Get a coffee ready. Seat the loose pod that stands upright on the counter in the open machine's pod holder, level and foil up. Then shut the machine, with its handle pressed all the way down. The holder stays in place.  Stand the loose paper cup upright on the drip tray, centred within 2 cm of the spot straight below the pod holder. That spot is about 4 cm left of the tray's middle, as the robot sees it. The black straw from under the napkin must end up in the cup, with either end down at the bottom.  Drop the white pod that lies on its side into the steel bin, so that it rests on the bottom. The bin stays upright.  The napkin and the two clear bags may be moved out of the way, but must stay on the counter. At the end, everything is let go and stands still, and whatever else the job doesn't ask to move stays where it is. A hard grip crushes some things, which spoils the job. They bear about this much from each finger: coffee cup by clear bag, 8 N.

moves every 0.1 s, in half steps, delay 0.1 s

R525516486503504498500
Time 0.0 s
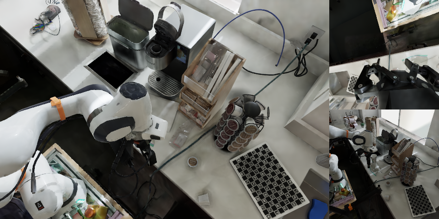C563 R482703302501598478446519582084e376619263

R549534473506508498500
R585558451509514496500
R612578434512518497500
R628588425514520496500
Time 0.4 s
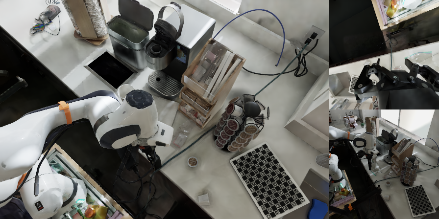C563 R489707298502598482450517585084e380618264

R636592423514520496500
R639588428515520497500
R643586430515520497500
R649584431515520497500
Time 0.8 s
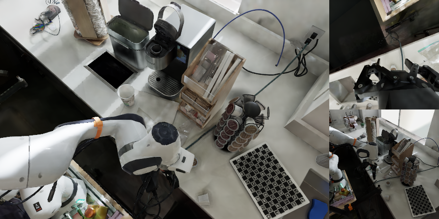C563 R507721287504599490461511591084e394617270

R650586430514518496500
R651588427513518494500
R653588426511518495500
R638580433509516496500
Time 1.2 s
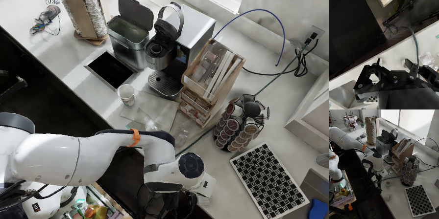C563 R526734276506600499472503596084e413620278

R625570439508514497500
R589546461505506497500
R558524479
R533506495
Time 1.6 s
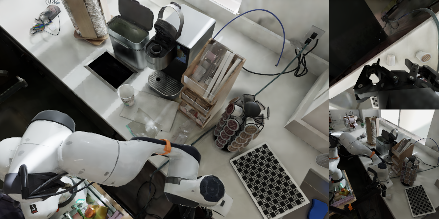C563 R541744267507600502480500598084e429627283

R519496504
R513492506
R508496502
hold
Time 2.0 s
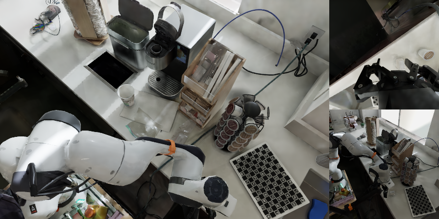C563 R544744268509600502479499598084e432629284

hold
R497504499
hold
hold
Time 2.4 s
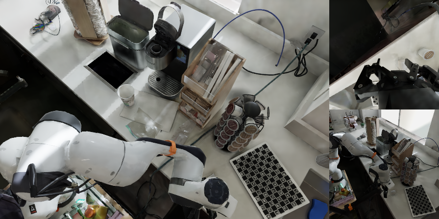C563 R544744267509600503479499598084e432629284

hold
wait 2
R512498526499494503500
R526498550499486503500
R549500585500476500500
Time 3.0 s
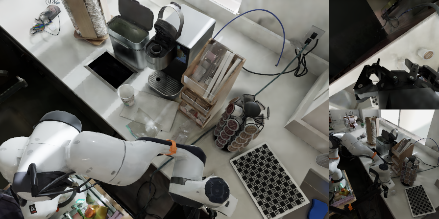C563 R545744269508600503477499597084e433630284

R565504610500468500500
R560534599498472501494
R550562577498476501494
R534582540496486501493
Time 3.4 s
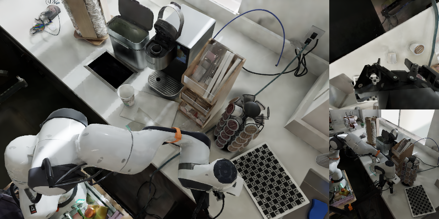C563 R552745284508600506464497593080e437633288

R522590512496492501500
R518580498
R514568496
R514542496
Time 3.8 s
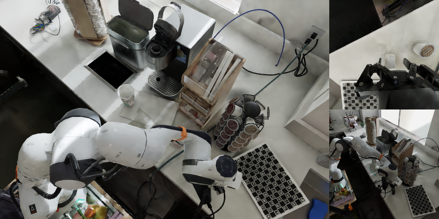C563 R554758288505600505460498591075e444639291

R512520497
R512504497
R511496498
R509496499
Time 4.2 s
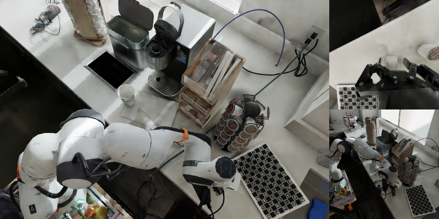C563 R554762288505600504460498591075e446641292

R507496500
R504498499
hold
hold
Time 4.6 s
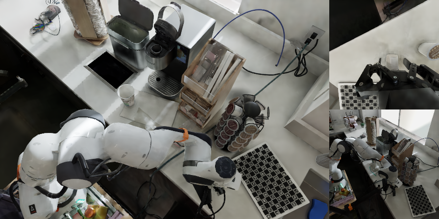C563 R556762288507600504459499591075e446641292

hold
R497500499
R496500501
R496500501
R496500501
R496500501
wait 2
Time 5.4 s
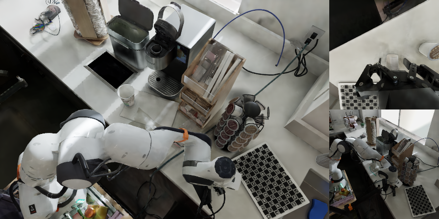C563 R556762288507600504459499591075e446641291

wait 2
R498498501502500499460
R498498501502500499460
R497498499500500500460
R497498499500500500460
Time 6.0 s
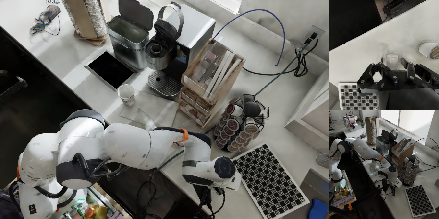C563 R556762288507600504459499591058e446641291

R499498498500500500467
R500498500500500500476
R498468501500500500481
R498436501500500500481
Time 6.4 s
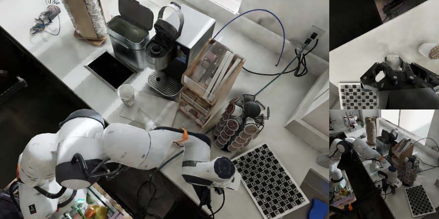C563 R555761288508600505459499591040e445640291

R495388503500500500481
R488352503
R477330508
R468324514496502505490
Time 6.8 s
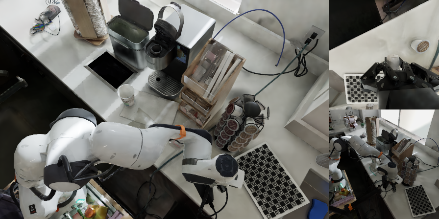C563 R556747289509599507458498591040e440636289

R446340538495498503490
R429360556495496503490
R405398581495494503490
R388430595496492501490
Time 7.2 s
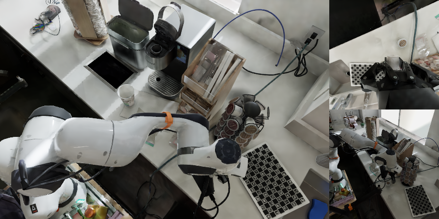C563 R550722296510599509454497589040e427627286

R374458604496492501490
R367472607497490499490
R367476607498490497490
R372476603499490496490
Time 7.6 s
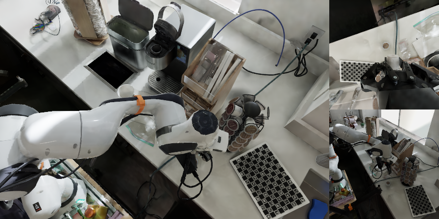C563 R533714314509599510448496585040e413621283

R376476603498490494490
R378474602500490493490
R381474602500492493490
R383474603500492493490
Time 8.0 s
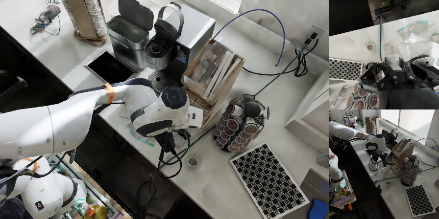C563 R513711333509599512440496580040e400618279

R386474603500492493490
R389474604499490491490
R392474605499490491490
R393474606502490492490
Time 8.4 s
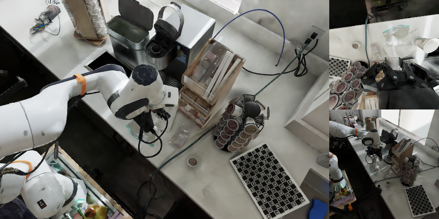C563 R494707351510598515433496575040e391617275

R396472607502492492490
R397472609502492492490
R397472613503492493490
R400472618503492493490
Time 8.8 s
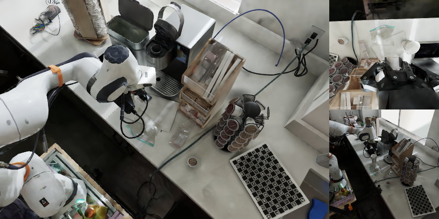C563 R476703368512598517427497568040e386617273

R408474625503492493490
R416472634504494495490
R431472646506496494490
R443474657506496494490
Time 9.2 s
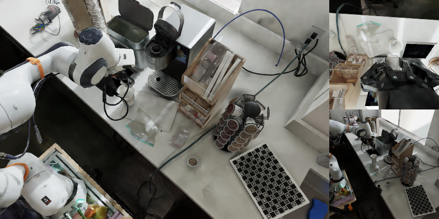C563 R458700386514597521422498563040e384617274

R459480671506498494490
R469484678504498495490
R483486688504500495490
R494488695507502496490
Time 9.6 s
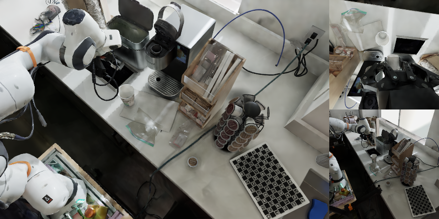C563 R447696407517595525419499559040e388617283

R509492700507504496490
R519496703507506496490
R525498706507508496490
R528500707507508496490
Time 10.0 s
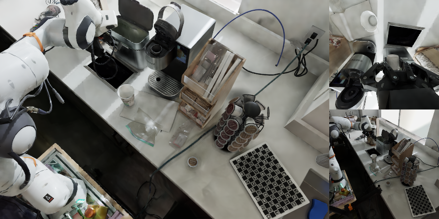C563 R445693432520593530418499557040e398621299

R528510699507508496490
R529520694505510497490
R532550666503510498490
R536578642501510497490
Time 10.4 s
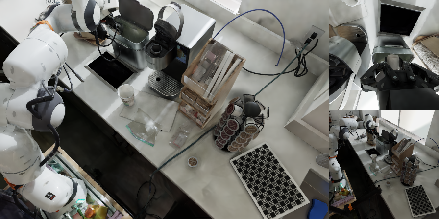C563 R445693458522591535417498556040e407630317

R540600605499510498490
R542608578498510497490
R537578552498510497490
R529544536499510496490
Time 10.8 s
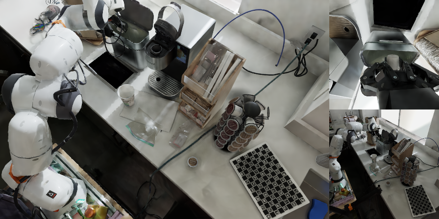C563 R447706471521591535417497556040e411641330

R524518525499510496490
R519506518501508494490
R519506514499508496490
R518510512498508494490
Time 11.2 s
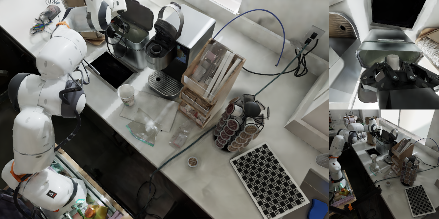C563 R448708474521591536418497557040e412644333

R514514510498508497490
R509512506498506497490
R507508503
R504502499
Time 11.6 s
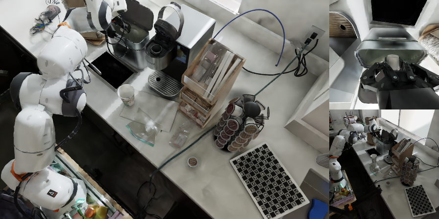C563 R450710476524590535419499559040e412646335

R502498496
R499496496
R499498496
R498498497
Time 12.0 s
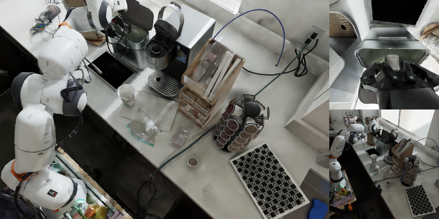C563 R451710476525591534420499560040e412647336

R498500497
R498500497
R498500497
R498500497
R498500497
R498500497498498501527
R498500497498498501527
R498500497500498500527
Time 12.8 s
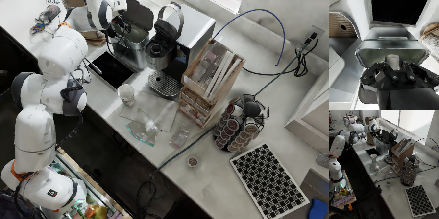C563 R451710476525591534420499560044e412647336

R498498497501498502519
R488468486501498502510
R478436474
R472402442
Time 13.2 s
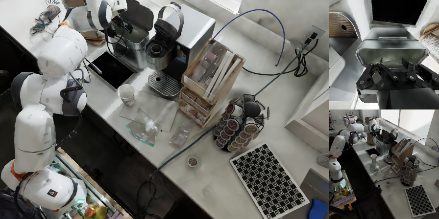C563 R450708475525590535420499560067e411645335

R468380411497500502500
R493410368496502505500
R518446338494502506500
R544492316493502507500
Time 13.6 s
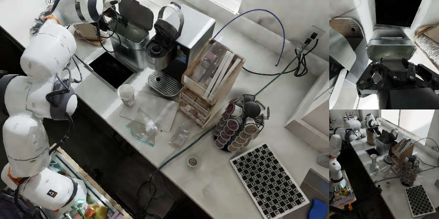C563 R448692466526590534421499561067e408636326

R556520308493504507500
R558530311496504508500
R554532316497502507500
R553528319499502506500
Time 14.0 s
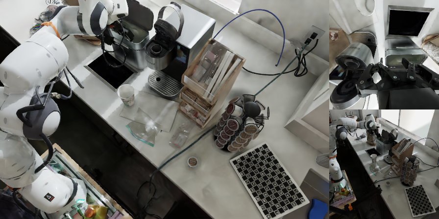C563 R458692440523593528423500563067e405625308

R555522321501504504500
R556520322502506503500
R556520327504508502500
R559520332503510501500
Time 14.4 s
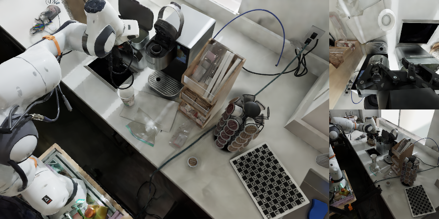C563 R468696414522595524425500566067e399619294

R563520337503512501500
R566522342504514499500
R569522347507516500500
R574524351506520498500
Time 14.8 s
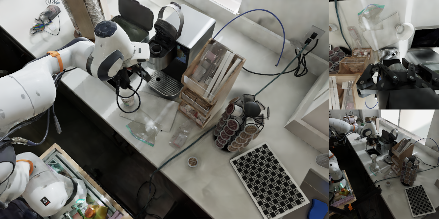C563 R479699388523595520431501572067e393617282

R578524353508522497500
R583524360508524497500
R586524362508528495500
R592524363507530493500
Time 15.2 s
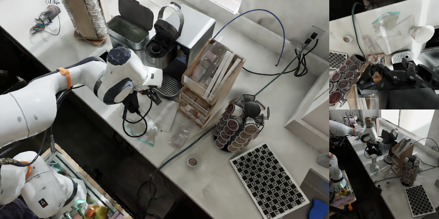C563 R492704365525595518441500581067e389617276

R597526364506534491500
R602526364505534489500
R605526364503536491500
R605534369503538491500
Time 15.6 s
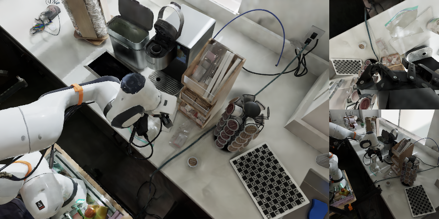C563 R506709343529595515456499590067e389617274

R607544372503540491500
R605570383502536489505
R602594393502534489505
R589622413502526489510
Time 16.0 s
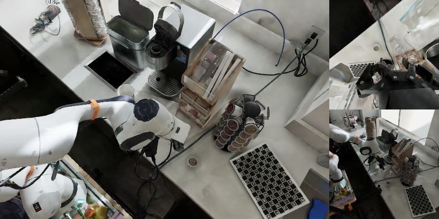C563 R519716322534593510474499597070e394617275

R580642428502522489507
R564638448502516489510
R554628462502512489505
R542582480502508492500
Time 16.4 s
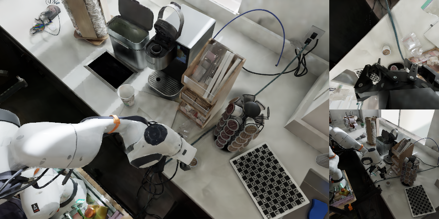C563 R528736310538592507483499599082e406619280

R531542492503506493500
R525508498503504493500
R523490499503504493500
R522486500503504493500
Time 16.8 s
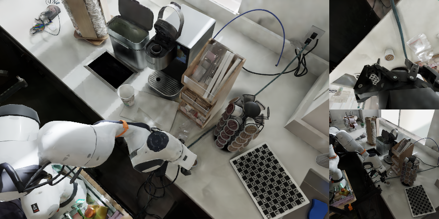C563 R529745308539592506485500599084e414621283

R522488500504504495500
R516492499
R512496500
R507500500
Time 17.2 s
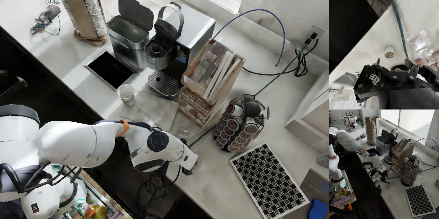C563 R532743308541591507487499599084e414621283

R503504501
R501504502
R501506502
hold
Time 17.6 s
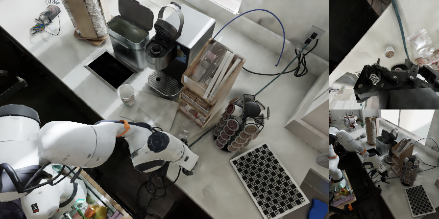C563 R532743308542591507488498599084e415621283

hold
hold
hold
hold
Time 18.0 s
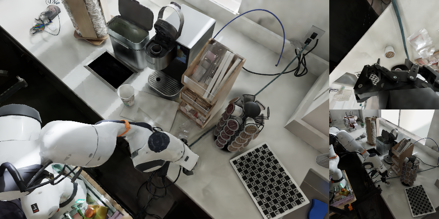C563 R532744308541591507487499599084e415621284

hold
R505526497
R514554496
R518566495
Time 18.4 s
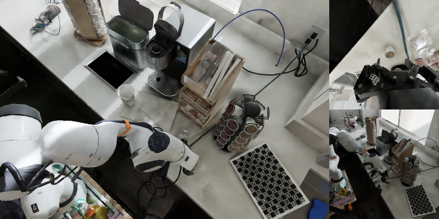C563 R533744308542591507487498599084e416622284

R519570497
R517550501
R513526501
R508508502
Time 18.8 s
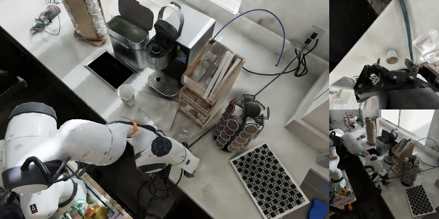C563 R534754307541591507487499599084e423625287

R506498501
R503494501
hold
hold
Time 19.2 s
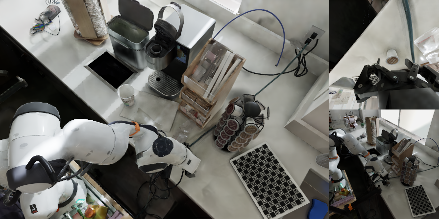C563 R535754308541591507487499599084e424625288

hold
hold
R497500499500500500460
R497500499500500500460
R497500499500500500460
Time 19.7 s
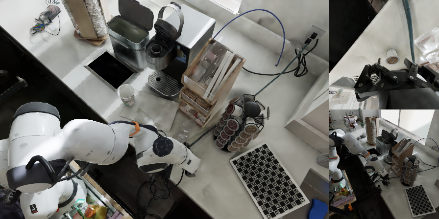C563 R536754308542591507487499599076e424625288

R497500499500500500460
R497500499500500500467
R497500499500500500476
R496468505500500500481
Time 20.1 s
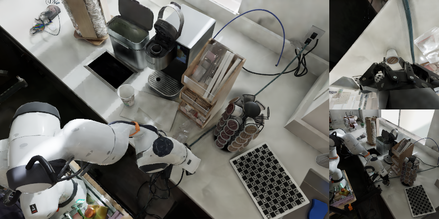C563 R536754308542591507487499599048e424625288

R494436509500500500481
R491388515500500500481
R486350519
R475328528499498503490
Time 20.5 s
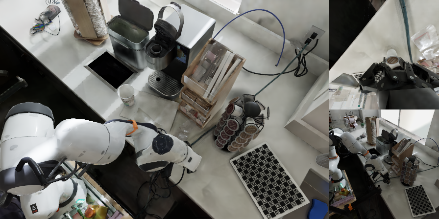C563 R536746309542590507485499599048e419623286

R466322536
R453334552499492503490
R446348567498488501490
R434370586498480501490
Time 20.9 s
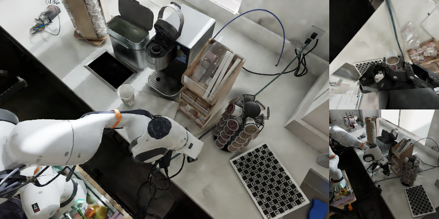C563 R533720316542590510481498598048e404618279

R429386599497476502490
R422402611497470502490
R422412614495466503490
R421418616497464502490
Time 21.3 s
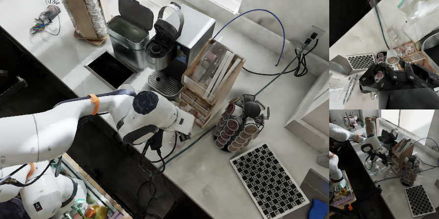C563 R523702332541590516468498595048e392617274

R421420621497464502490
R424422624498466504490
R427426629498466504490
R432430633498466504490
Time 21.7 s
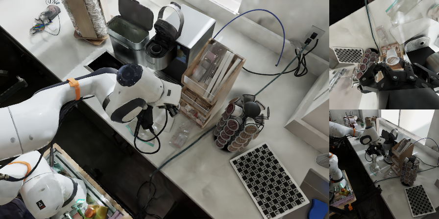C563 R510690351537590522450499587048e388617272

R435436638499466503490
R441446644498468504490
R448456651498470504490
R458468659497474502490
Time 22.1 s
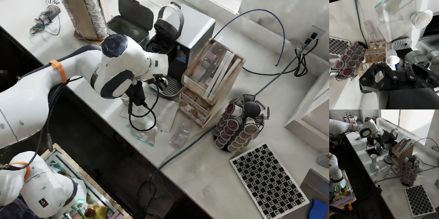C563 R498680372533590529436499576048e388617274

R467478665495476503490
R472486669496478505490
R477492673496480505490
R487496669496482505490
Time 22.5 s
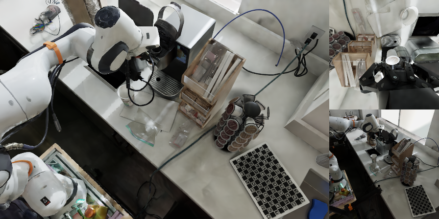C563 R490675395529590533425500566048e394617282

R496498665498486504490
R520502640498492504490
R542508616
R548522581
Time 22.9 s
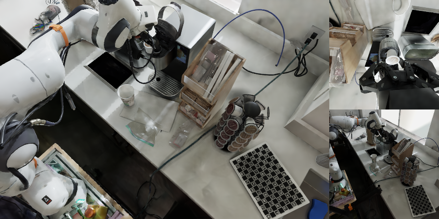C563 R487674417525590536419499559048e402620294

R547532557496504501490
R533528536496504501490
R521518522496504501490
R515506512
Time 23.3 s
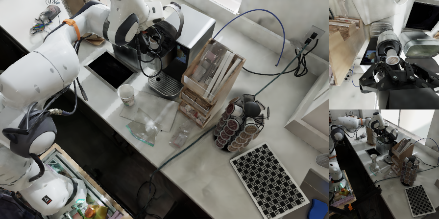C563 R491678425523590536419497558048e409623302

R512502507
R509502503494504499490
R508506504494504499490
R508506504496504498490
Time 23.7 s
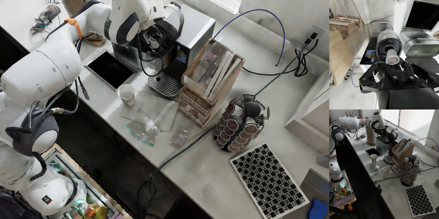C563 R492677426523590536419498558048e409624303

R508506504
R506504501
R504502499
hold
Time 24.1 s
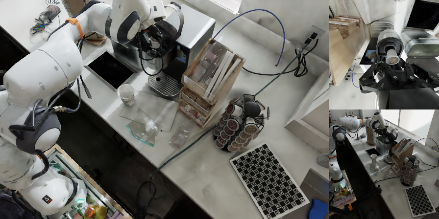C563 R493678427524591535420499559048e410624305

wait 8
R499506496
R498512494
R498524494
R498534494
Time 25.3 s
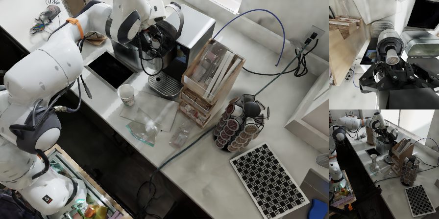C563 R493679427525591534420499560048e410625305

R499542496
R502546499
R503548501
R503548501
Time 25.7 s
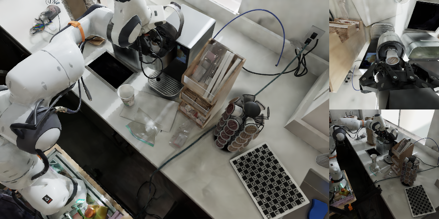C563 R493684426524591533420499560048e410625305

R504536502
R504522502
R504510502
R504504502
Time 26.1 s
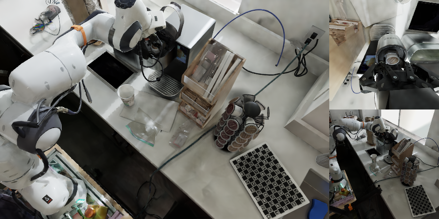C563 R493689426524591533420499560048e410625305

R504504502
R503504501
hold
hold
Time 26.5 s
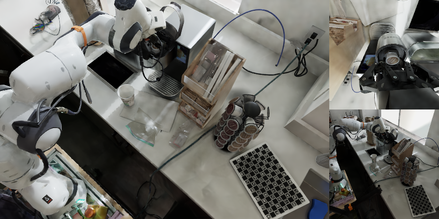C563 R493689426525591534420499560048e410625305

hold
hold
hold
hold
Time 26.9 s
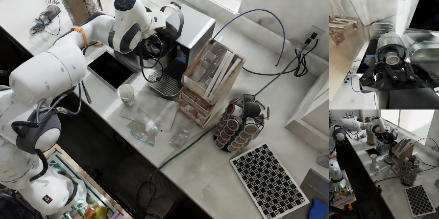C563 R493689426525590535420499560048e410625305

hold
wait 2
R501502497498500501517
R501504497498500501517
R501502497498500501517
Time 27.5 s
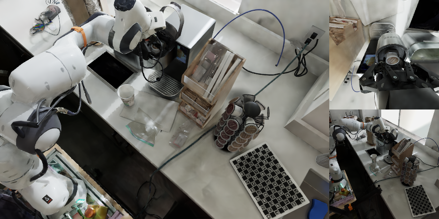C563 R493689426525590535420499560052e410624305

R500498500498500501510
R499466503
R497438502
R487400487
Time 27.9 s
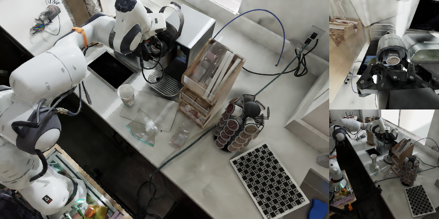C563 R493689425525591534420499560065e410624304

R475372473
R476354478505498497483
R481348486510498493483
R494362506513498491468
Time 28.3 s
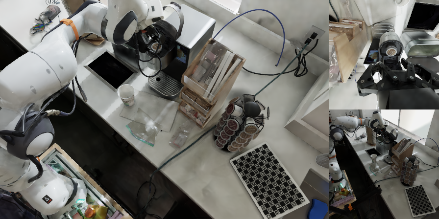C563 R492672422526590535420500561058e407622301

R505382523515498490478
R521398543517498489467
R533404557518498488476
R558416589522498486473
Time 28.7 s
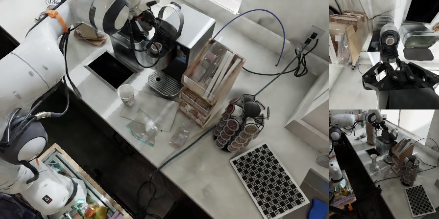C563 R492653423532585542420500561023e405621298

R581428617522498483483
R601458642521498484491
R613482658522498486500
R611504659518498488500
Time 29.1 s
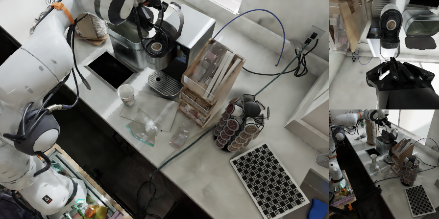C563 R501643434538578550420500560001e411626306

R607516652517498489500
R582528625513498491500
R561534601510498493500
R539538575506496494500
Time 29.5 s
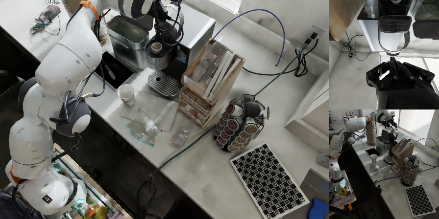C563 R515648451541573555421499561000e423640322

R527536559504496495500
R515520541504496495500
R505506530504496495500
R501494523504496495500
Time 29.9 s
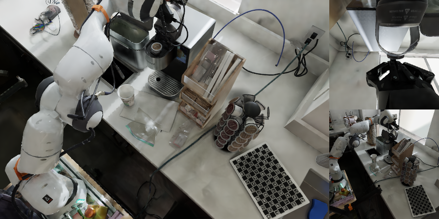C563 R520655457541572556421498561000e428648328

R499490520
R498492518
R498496518
R498500516
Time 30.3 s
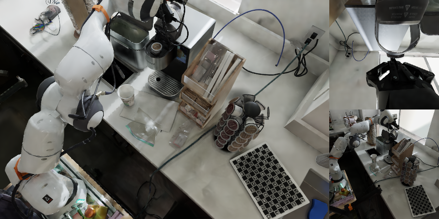C563 R520654458541572556420498560000e428649329

R500500512
R504500507
R504498502
hold
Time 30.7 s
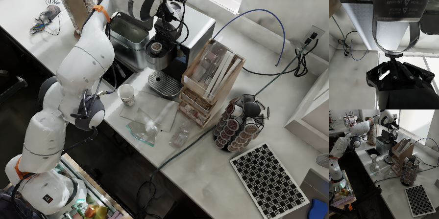C563 R519654460541571557419499559000e429651330

hold
hold
hold
hold
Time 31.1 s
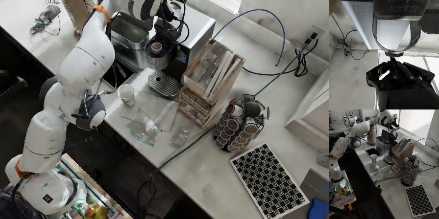C563 R520654460542570558419499559000e429651330

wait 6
R487508484497500502500
R477514472
R463508450489500509500
R451498432483502514500
R437492415475502521500
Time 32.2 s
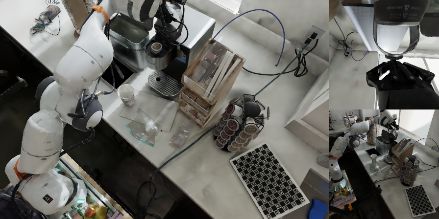C563 R518655458541572556419500559000e427648328

R428494401467502526500
R421508394467502529500
R418520396467500529500
R418534401470500527500
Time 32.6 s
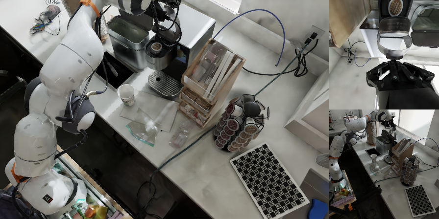C563 R510653445534583544420501560000e424641324

R419542402473500525500
R420550404477500523500
R421556401478500521500
R423560405480500520500
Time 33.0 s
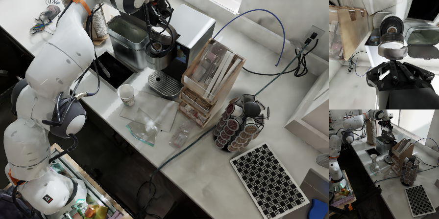C563 R501658434525591533420501560000e420635318

R425562408482500519500
R429562417487500516500
R435562426490500514500
R444560436492500510500
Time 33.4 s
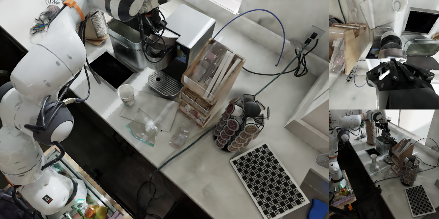C563 R493666423518595524420501560000e415629311

R452556448496500508500
R460552461
R466548467
R472544475
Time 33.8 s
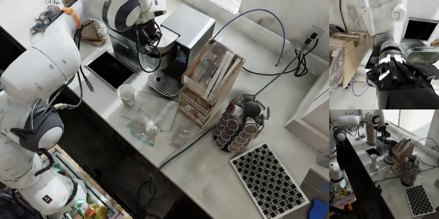C563 R489674417515597519420501560000e411625306

R476540482
R480534487
R483530492
R484518494
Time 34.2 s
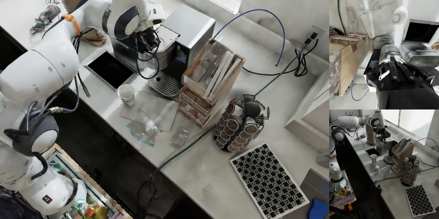C563 R487680415515597519420501560000e409624303

R484512494
R484512494
R485512495
R485512495
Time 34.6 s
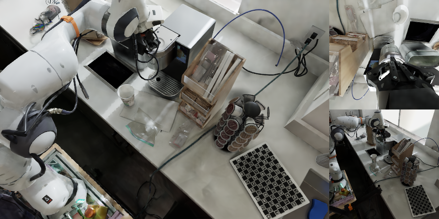C563 R487681415516597520420500560000e408623302

R485512495
R485514495
R488514496
R492512498
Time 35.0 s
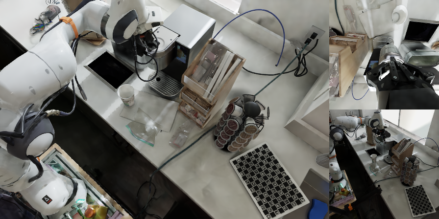C563 R486681414515596522420499560000e408623301

R496512501
R497512502
R499512503
R499512503
R499512503
R499512503
R499512503
R499512503
R499512503
R499512503
R489498476
R479484447
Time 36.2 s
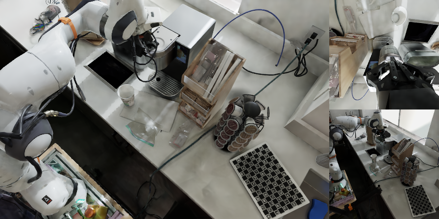C563 R485681413515596522420499560000e407622300

R491494403495500503514
R509506367493502504513
R535520345493502504526
R550530340493502504517
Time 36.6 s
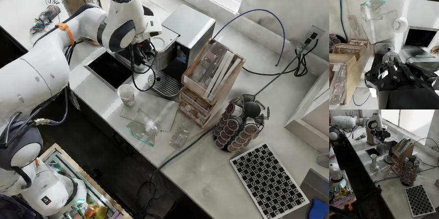C563 R484684401512598518421498561012e403620294

R557536343493502504531
R560538351495502503523
R560538358495502503529
R563538363497502502521
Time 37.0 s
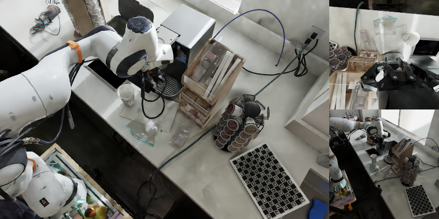C563 R492694375507599511422498562043e400618286

R565544369496502501525
R565550373497502499516
R564566382497502499522
R562576387494500499516
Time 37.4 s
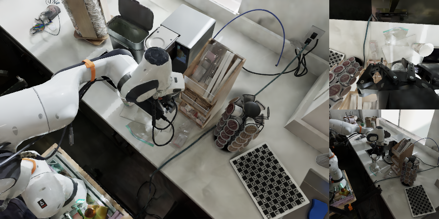C563 R499707353502600507423497564069e400618283

R557594405494500499510
R555610421493498497500
R553624439493498497500
R552632452492498496500
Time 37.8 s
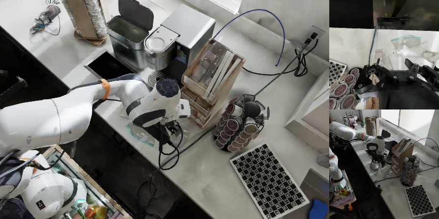C563 R502725336497600504424495565084e403618283

R550626467494496494500
R549618480496496493500
R546604496497496492500
R542594509500498493500
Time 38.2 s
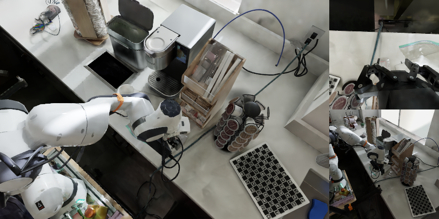C563 R503748329496600500424496565084e412621288

R524562530502498492500
R509536547502498492500
R494506564502498492500
R485486572503500491500
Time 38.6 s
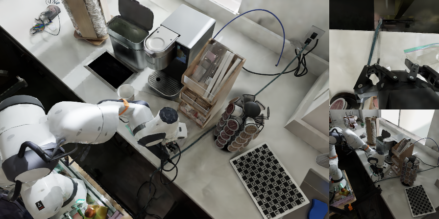C563 R500761330495600499424497564084e418623292

R480476575503500491500
R476470573503502491500
R485466568503496491491
R493464562503490491491
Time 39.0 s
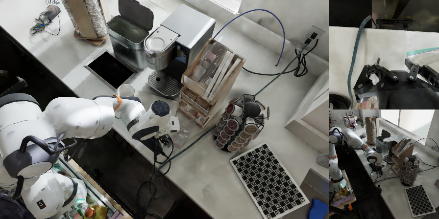C563 R492763338494600499423496563083e416623294

R515462552503476491474
R534462545503464491481
R550462539503452491464
R559462538503448491474
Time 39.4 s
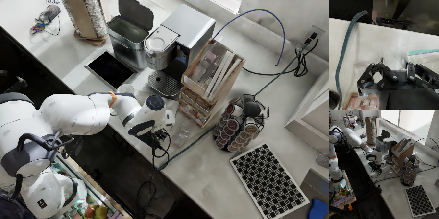C563 R488762343494600500416495554057e414623294

R559472535503456491473
R556484535502464492482
R552496528500476493489
R551504526500484493500
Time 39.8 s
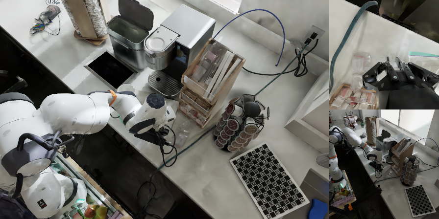C563 R490761345495600500407495536025e415623295

R551500526500490493500
R551492526502494492500
R551486526501496490500
R551486526502496492500
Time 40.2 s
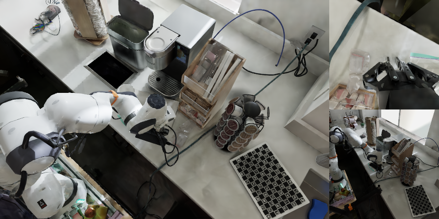C563 R490763345495600500406495533023e416624296

R550486525502496492500
R550486525502496492500
R546486523500496493500
R535488517500498493500
R523490509
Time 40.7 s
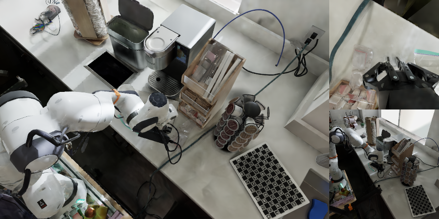C563 R494762348497600500405497531023e417624297

R509494503
R502496499
R496498498
R496498498
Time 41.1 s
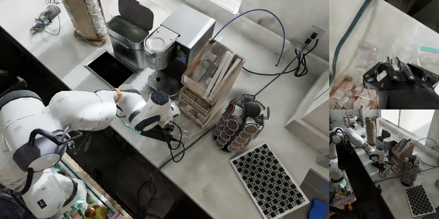C563 R496762349499600500405499530023e418625298

R494498499
R494498499
R494498499
R494498499
R494498499
R494498499
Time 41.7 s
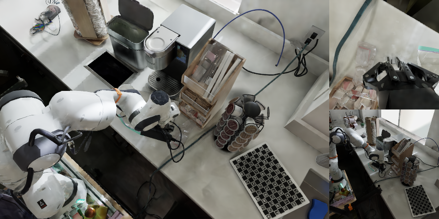C563 R496762349499600500405499531023e418625298

R494498499
R499500503
R503502508
R504506509
R507508510
R507512507
R507514507
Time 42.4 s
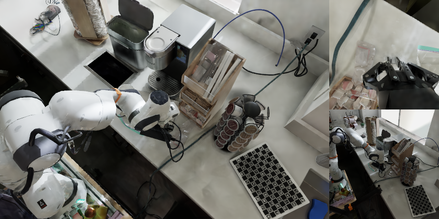C563 R496762349499600500405499531023e418625298

R506518506
R506518506
R506520506
R506518506
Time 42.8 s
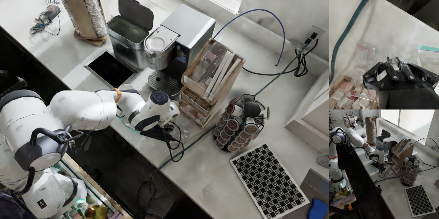C563 R496763350499600500405499531023e419625298

R506516506
R506514506
R506514506498500501476
R506514506498500501476
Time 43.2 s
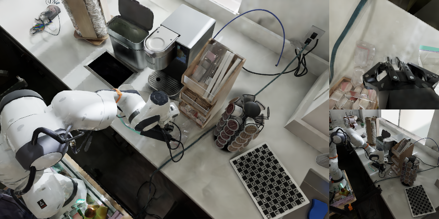C563 R496763350499600500405499531022e419625298

R505512504498500501479
R500500500500500500488
hold
hold
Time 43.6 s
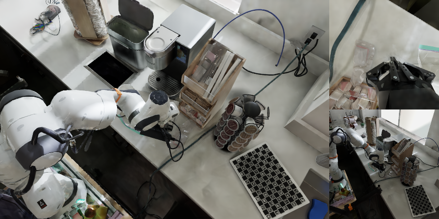C563 R496763350499600501405499531002e419625298

hold
R503492501
R504484499
R507476500
R508468502
R501468483
R493470464
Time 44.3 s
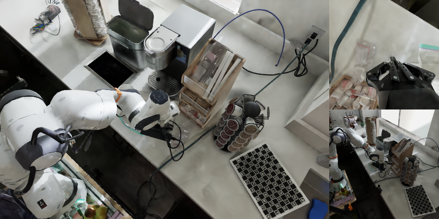C563 R497762351500600501405500531002e419625298

R478474426
R465478396
R454480372
R449478364
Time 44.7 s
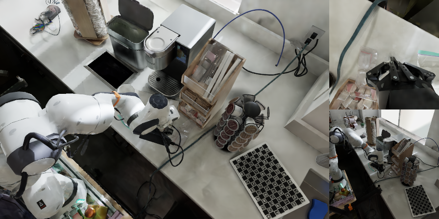C563 R495761342500600500406500533002e416623294

R448460369500494500498
R447442379502492499498
R457392423499490498498
R462350460494488499498
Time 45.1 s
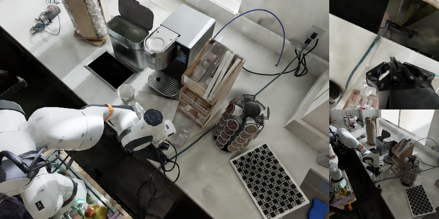C563 R490758324499600498406500533002e408619285

R468318495490486499498
R472304511486486497498
R467308534475480495498
R462318551465474494498
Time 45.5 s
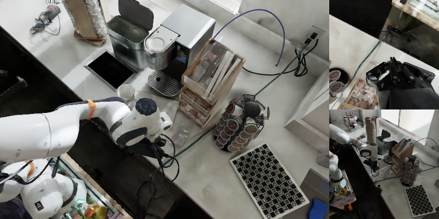C563 R487734323501600493404503526002e393617276

R456346572454468492498
R454370587447464492498
R457402595440462492498
R460422600438462493498
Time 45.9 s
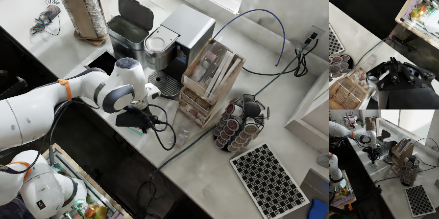C563 R480712333510595472401513507002e386617275

R465442604436462494498
R468454607436462494498
R468462615436462494498
R464468620436462494498
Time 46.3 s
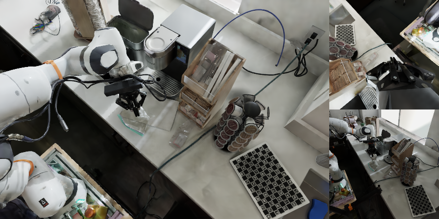C563 R473703347526581448404518480002e392618286

R461476626436462494498
R457484631435464492498
R454496638436464494498
R452506642436466494498
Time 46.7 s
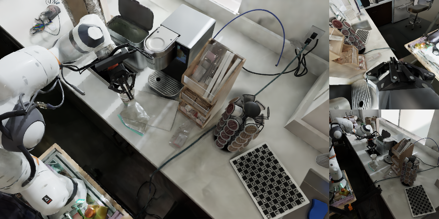C563 R466699365545559433412515454002e401622303

R456512627443472497498
R463516611451478499498
R478510572466488503498
R489498538479498504498
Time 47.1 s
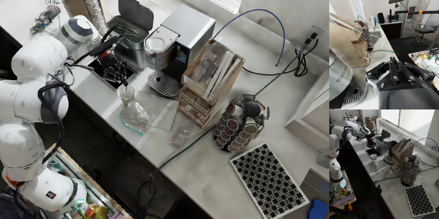C563 R459703383561538430423506437002e405632322

R498488516487504506498
R501480504491504508498
R498480501493504507498
R499484498493502507498
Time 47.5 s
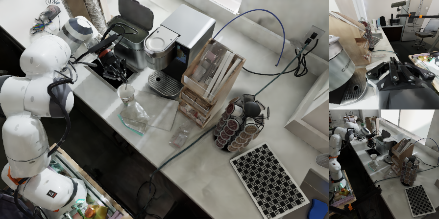C563 R458704386561535429423503436002e406637328

R497490499494502506498
R497498499495502503498
R497502499
R497504499
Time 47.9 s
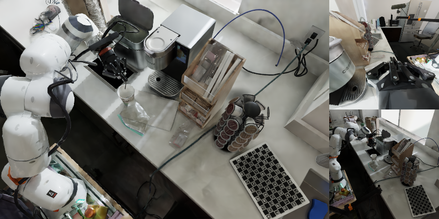C563 R458701386560534428423500436002e406637328

R497504499
hold
hold
hold
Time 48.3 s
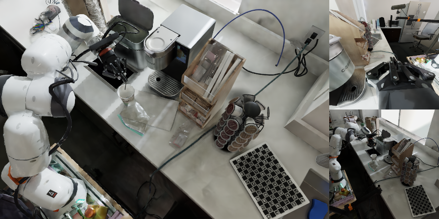C563 R458702386560533427423499436002e406638329

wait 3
R497524499
R494550502
R492578503
R493600504
R494610506504500499498
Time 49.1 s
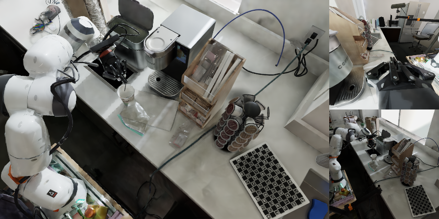C563 R457707386559533426423498437002e407639330

R496610505
R494602506506500498498
R494594506506500498498
R493580507506500498498
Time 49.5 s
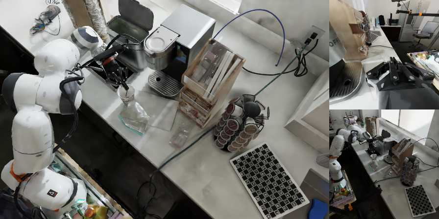C563 R456722387559533426422497437002e409644335

R491570508506500498498
R493548507506500498498
R494530506506500498498
R497518507506500498540
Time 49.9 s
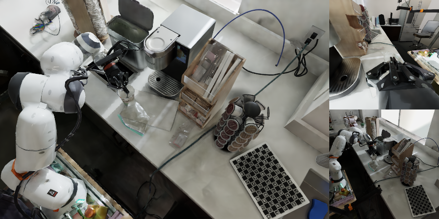C563 R456730387559533426423497437002e409648338

R499512506507500500540
R499512506507500500540
R499512506507500500540
R482508524506500498540
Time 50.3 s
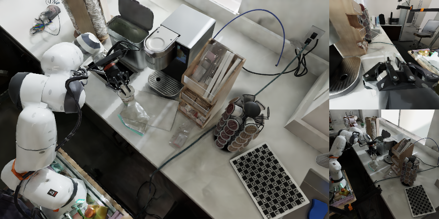C563 R455731388559534427423498437027e409648338

R465502542504500499540
R448500563502500499540
R436498573499502498535
R438518569497502499526
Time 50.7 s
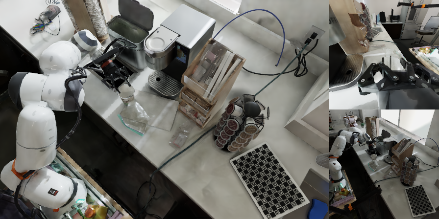C563 R451731394560536429424501435062e407651340

R442540564496504501518
R464572543496506501509
R482594526493506500500
R493606512494506499500
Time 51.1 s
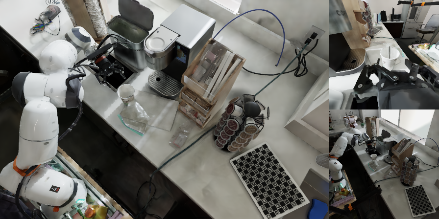C563 R442737403561537430425501434084e403659347

R497610507494506499500
R509592496
R521574484
R530544473
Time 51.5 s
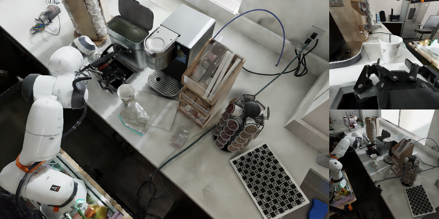C563 R442752403560534428423499436084e403669352

R535522465
R528508470
R518500476
R510494482
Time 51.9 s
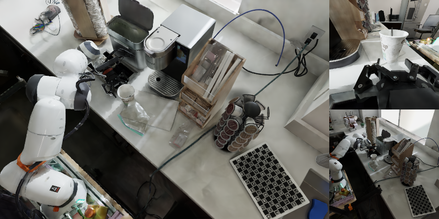C563 R446757400559534427422499437084e405671352

R503492486
R501494487
R501494487
R501496487
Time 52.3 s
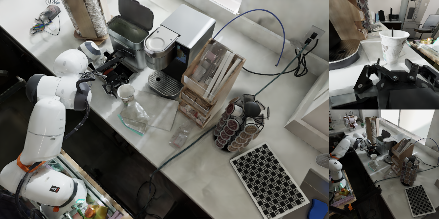C563 R447757400559534427422500437084e406670352

R502498489
R501500494
hold
hold
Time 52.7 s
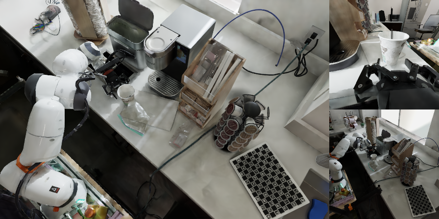C563 R447756398560534427423499436084e406668351

hold
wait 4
R507500500
R512498500
R519498492
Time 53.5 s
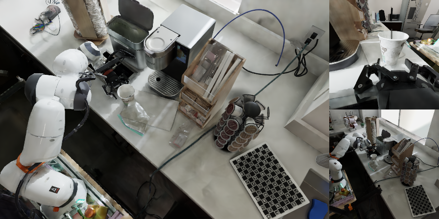C563 R447756398559535427423499436084e407668350

R523498485
R528498477
R529496471
R530492469
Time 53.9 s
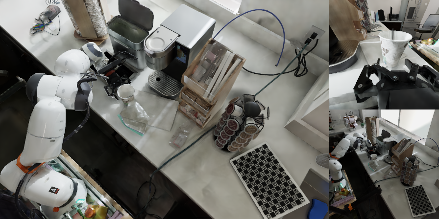C563 R450757396558535427422499437084e408667350

R528490470
R528490470
R528490470
R523490477
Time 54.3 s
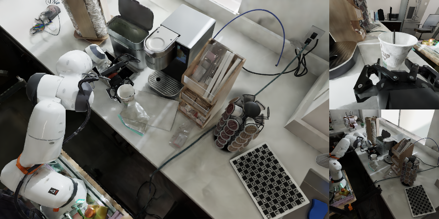C563 R453757392558535426422499438084e410664348

R516490485
R512492492
R508492497
R507492500
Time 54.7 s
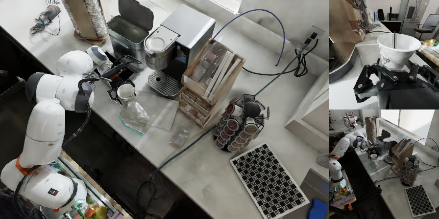C563 R454757390558535426422498438084e411662346

R507492500
R508492502
R507494500
R506496501
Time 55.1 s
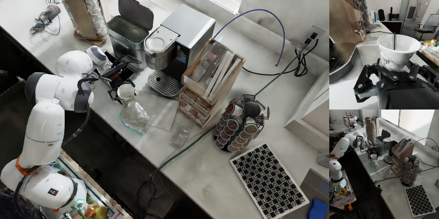C563 R455756390559535427422499437084e411661346

hold
hold
hold
hold
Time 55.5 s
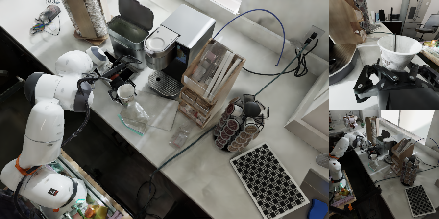C563 R456756389559535427423500437084e411661346

hold
hold
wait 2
R500500500500500500491
R500500500500500500491
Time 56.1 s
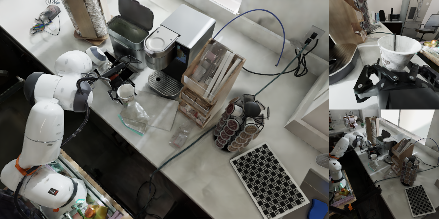C563 R455756390560534427423500436083e411661346

R502488499500500500494
R503474498
R502458499
R501446497
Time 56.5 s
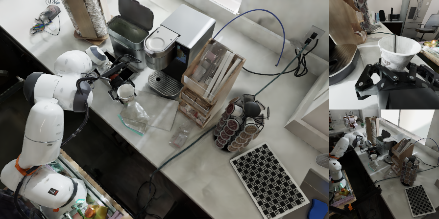C563 R456755390560535428423500436075e411660346

R501430504
R499418510
R504408524496496501500
R508404538496490501500
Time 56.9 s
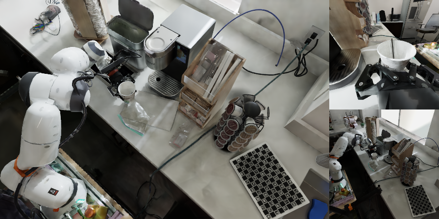C563 R457746392560535429423501436075e410656343

R516424547496472501500
R520446549496456501500
R524474544496442501500
R524492537496432501500
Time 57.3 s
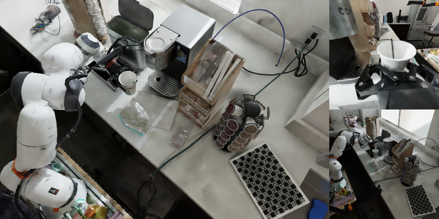C563 R460735400571535438434501425075e407651340

R524500530496428501500
R525500524497426502500
R528498520497426502500
R528496517497426502500
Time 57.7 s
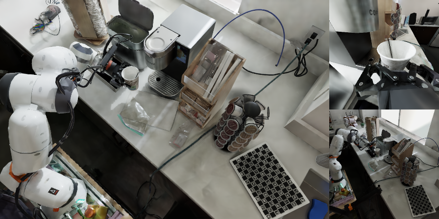C563 R464736409589534468466501406075e406642334

R528494517498426501500
R526496518498426501500
R537496524498430501500
R552496528499436503500
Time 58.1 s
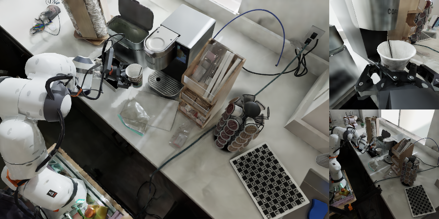C563 R469736415594533504505500400075e406634323

R569496529501452502500
R581498533502466503500
R585500535504482502500
R586502539505490504500
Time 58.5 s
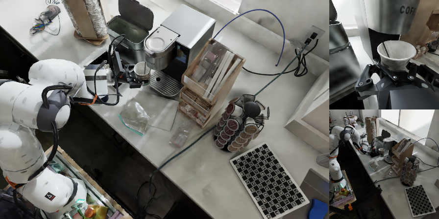C563 R480736418590534528530497405075e409630317

R587504548507496503500
R588510554507498503500
R571528549
R554542541
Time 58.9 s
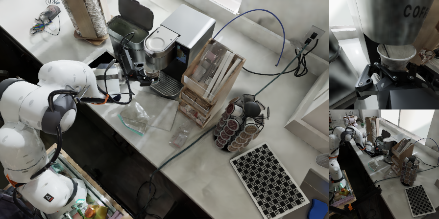C563 R492734421589534531533498406075e414632318

R532540534
R519530528
R514516525
R512508521
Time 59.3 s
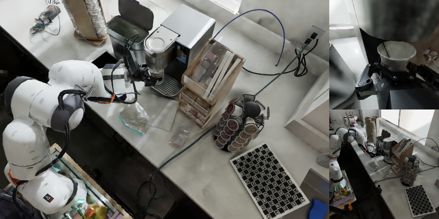C563 R496739423589534531534497406075e417636321

R510504519
R508506516
R507508510
R503508505
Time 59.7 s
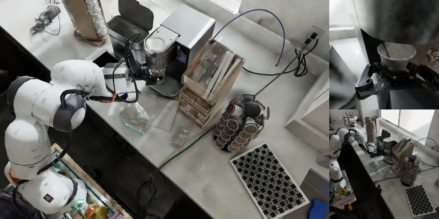C563 R497739425589534531534499406075e418637322

R498504501
hold
R497498499
R497496499
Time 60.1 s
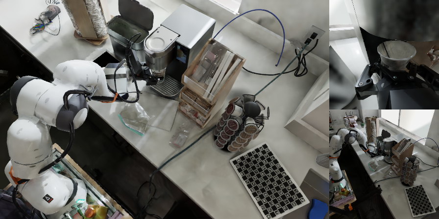C563 R497740426589534531533500406075e419637323

R498496497
R499496496
R499496496
R499496496
R499496496
R499496496
R499506496
R499514496
R499522496
R499532496
R501536497
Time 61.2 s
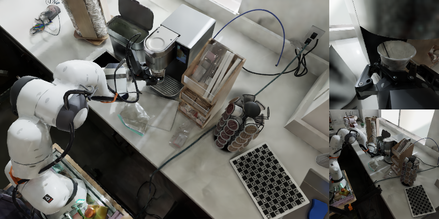C563 R497741426588534532534500406075e419638323

R501540497
R503530498
R503520498
R506510498499502498508
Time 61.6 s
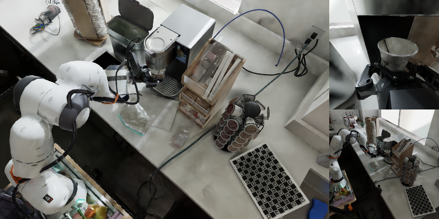C563 R496745426588535532534500406075e420639324

R507506500501502497508
R506504501501502497506
R506504501
R483504492
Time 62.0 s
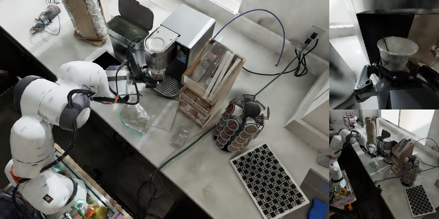C563 R497745426588535532534501406083e420639324

R460502486
R436500480
R420496473
R412486464
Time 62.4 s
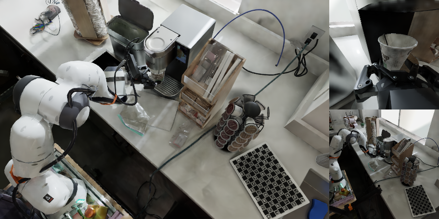C563 R493747425588535532534501406083e419639324

R411480456
R403462447
R391446440
R381414435
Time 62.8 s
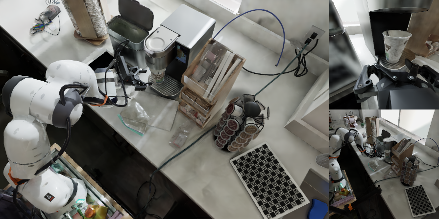C563 R481746423588535533535501406083e414635322

R375388429
R386382432
R400388432495502496500
R436422442493502497500
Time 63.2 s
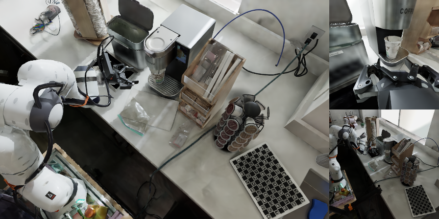C563 R463734418588535533534503406083e404627314

R465454451493504497500
R486480464492504498500
R494494473492504498500
R496498479493504500500
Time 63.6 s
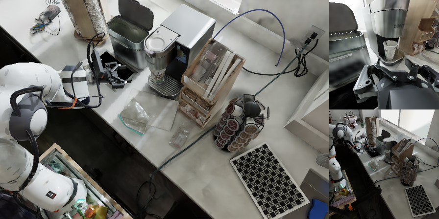C563 R458726414588534533534503406083e398623306

R495496482493502500500
R495494484
R493492490
R494492494
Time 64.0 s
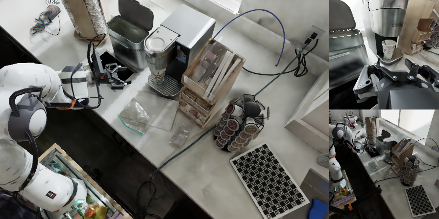C563 R458727412589534531533500406083e398622305

R496494498
hold
hold
R501504502
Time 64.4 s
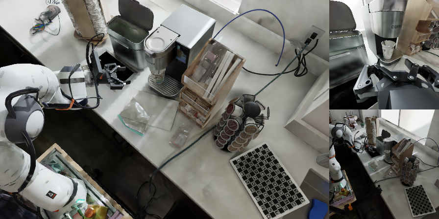C563 R457725411589534531533500406083e397622304

R499504503
R499504503
R499504503
R499504503
R499504503
R499504503
R499504503
R499504503
R499504503
R499504503
R499504503
R499502503
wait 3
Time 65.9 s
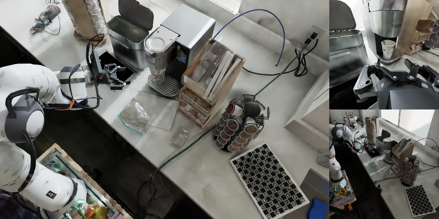C563 R457726411589535531533499406083e397622304

hold
hold
hold
hold
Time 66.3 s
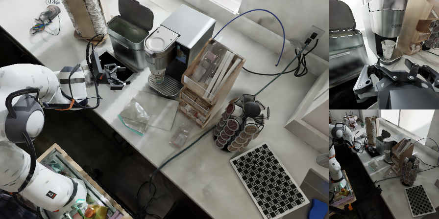C563 R457726411588535531533499406083e397622304

done
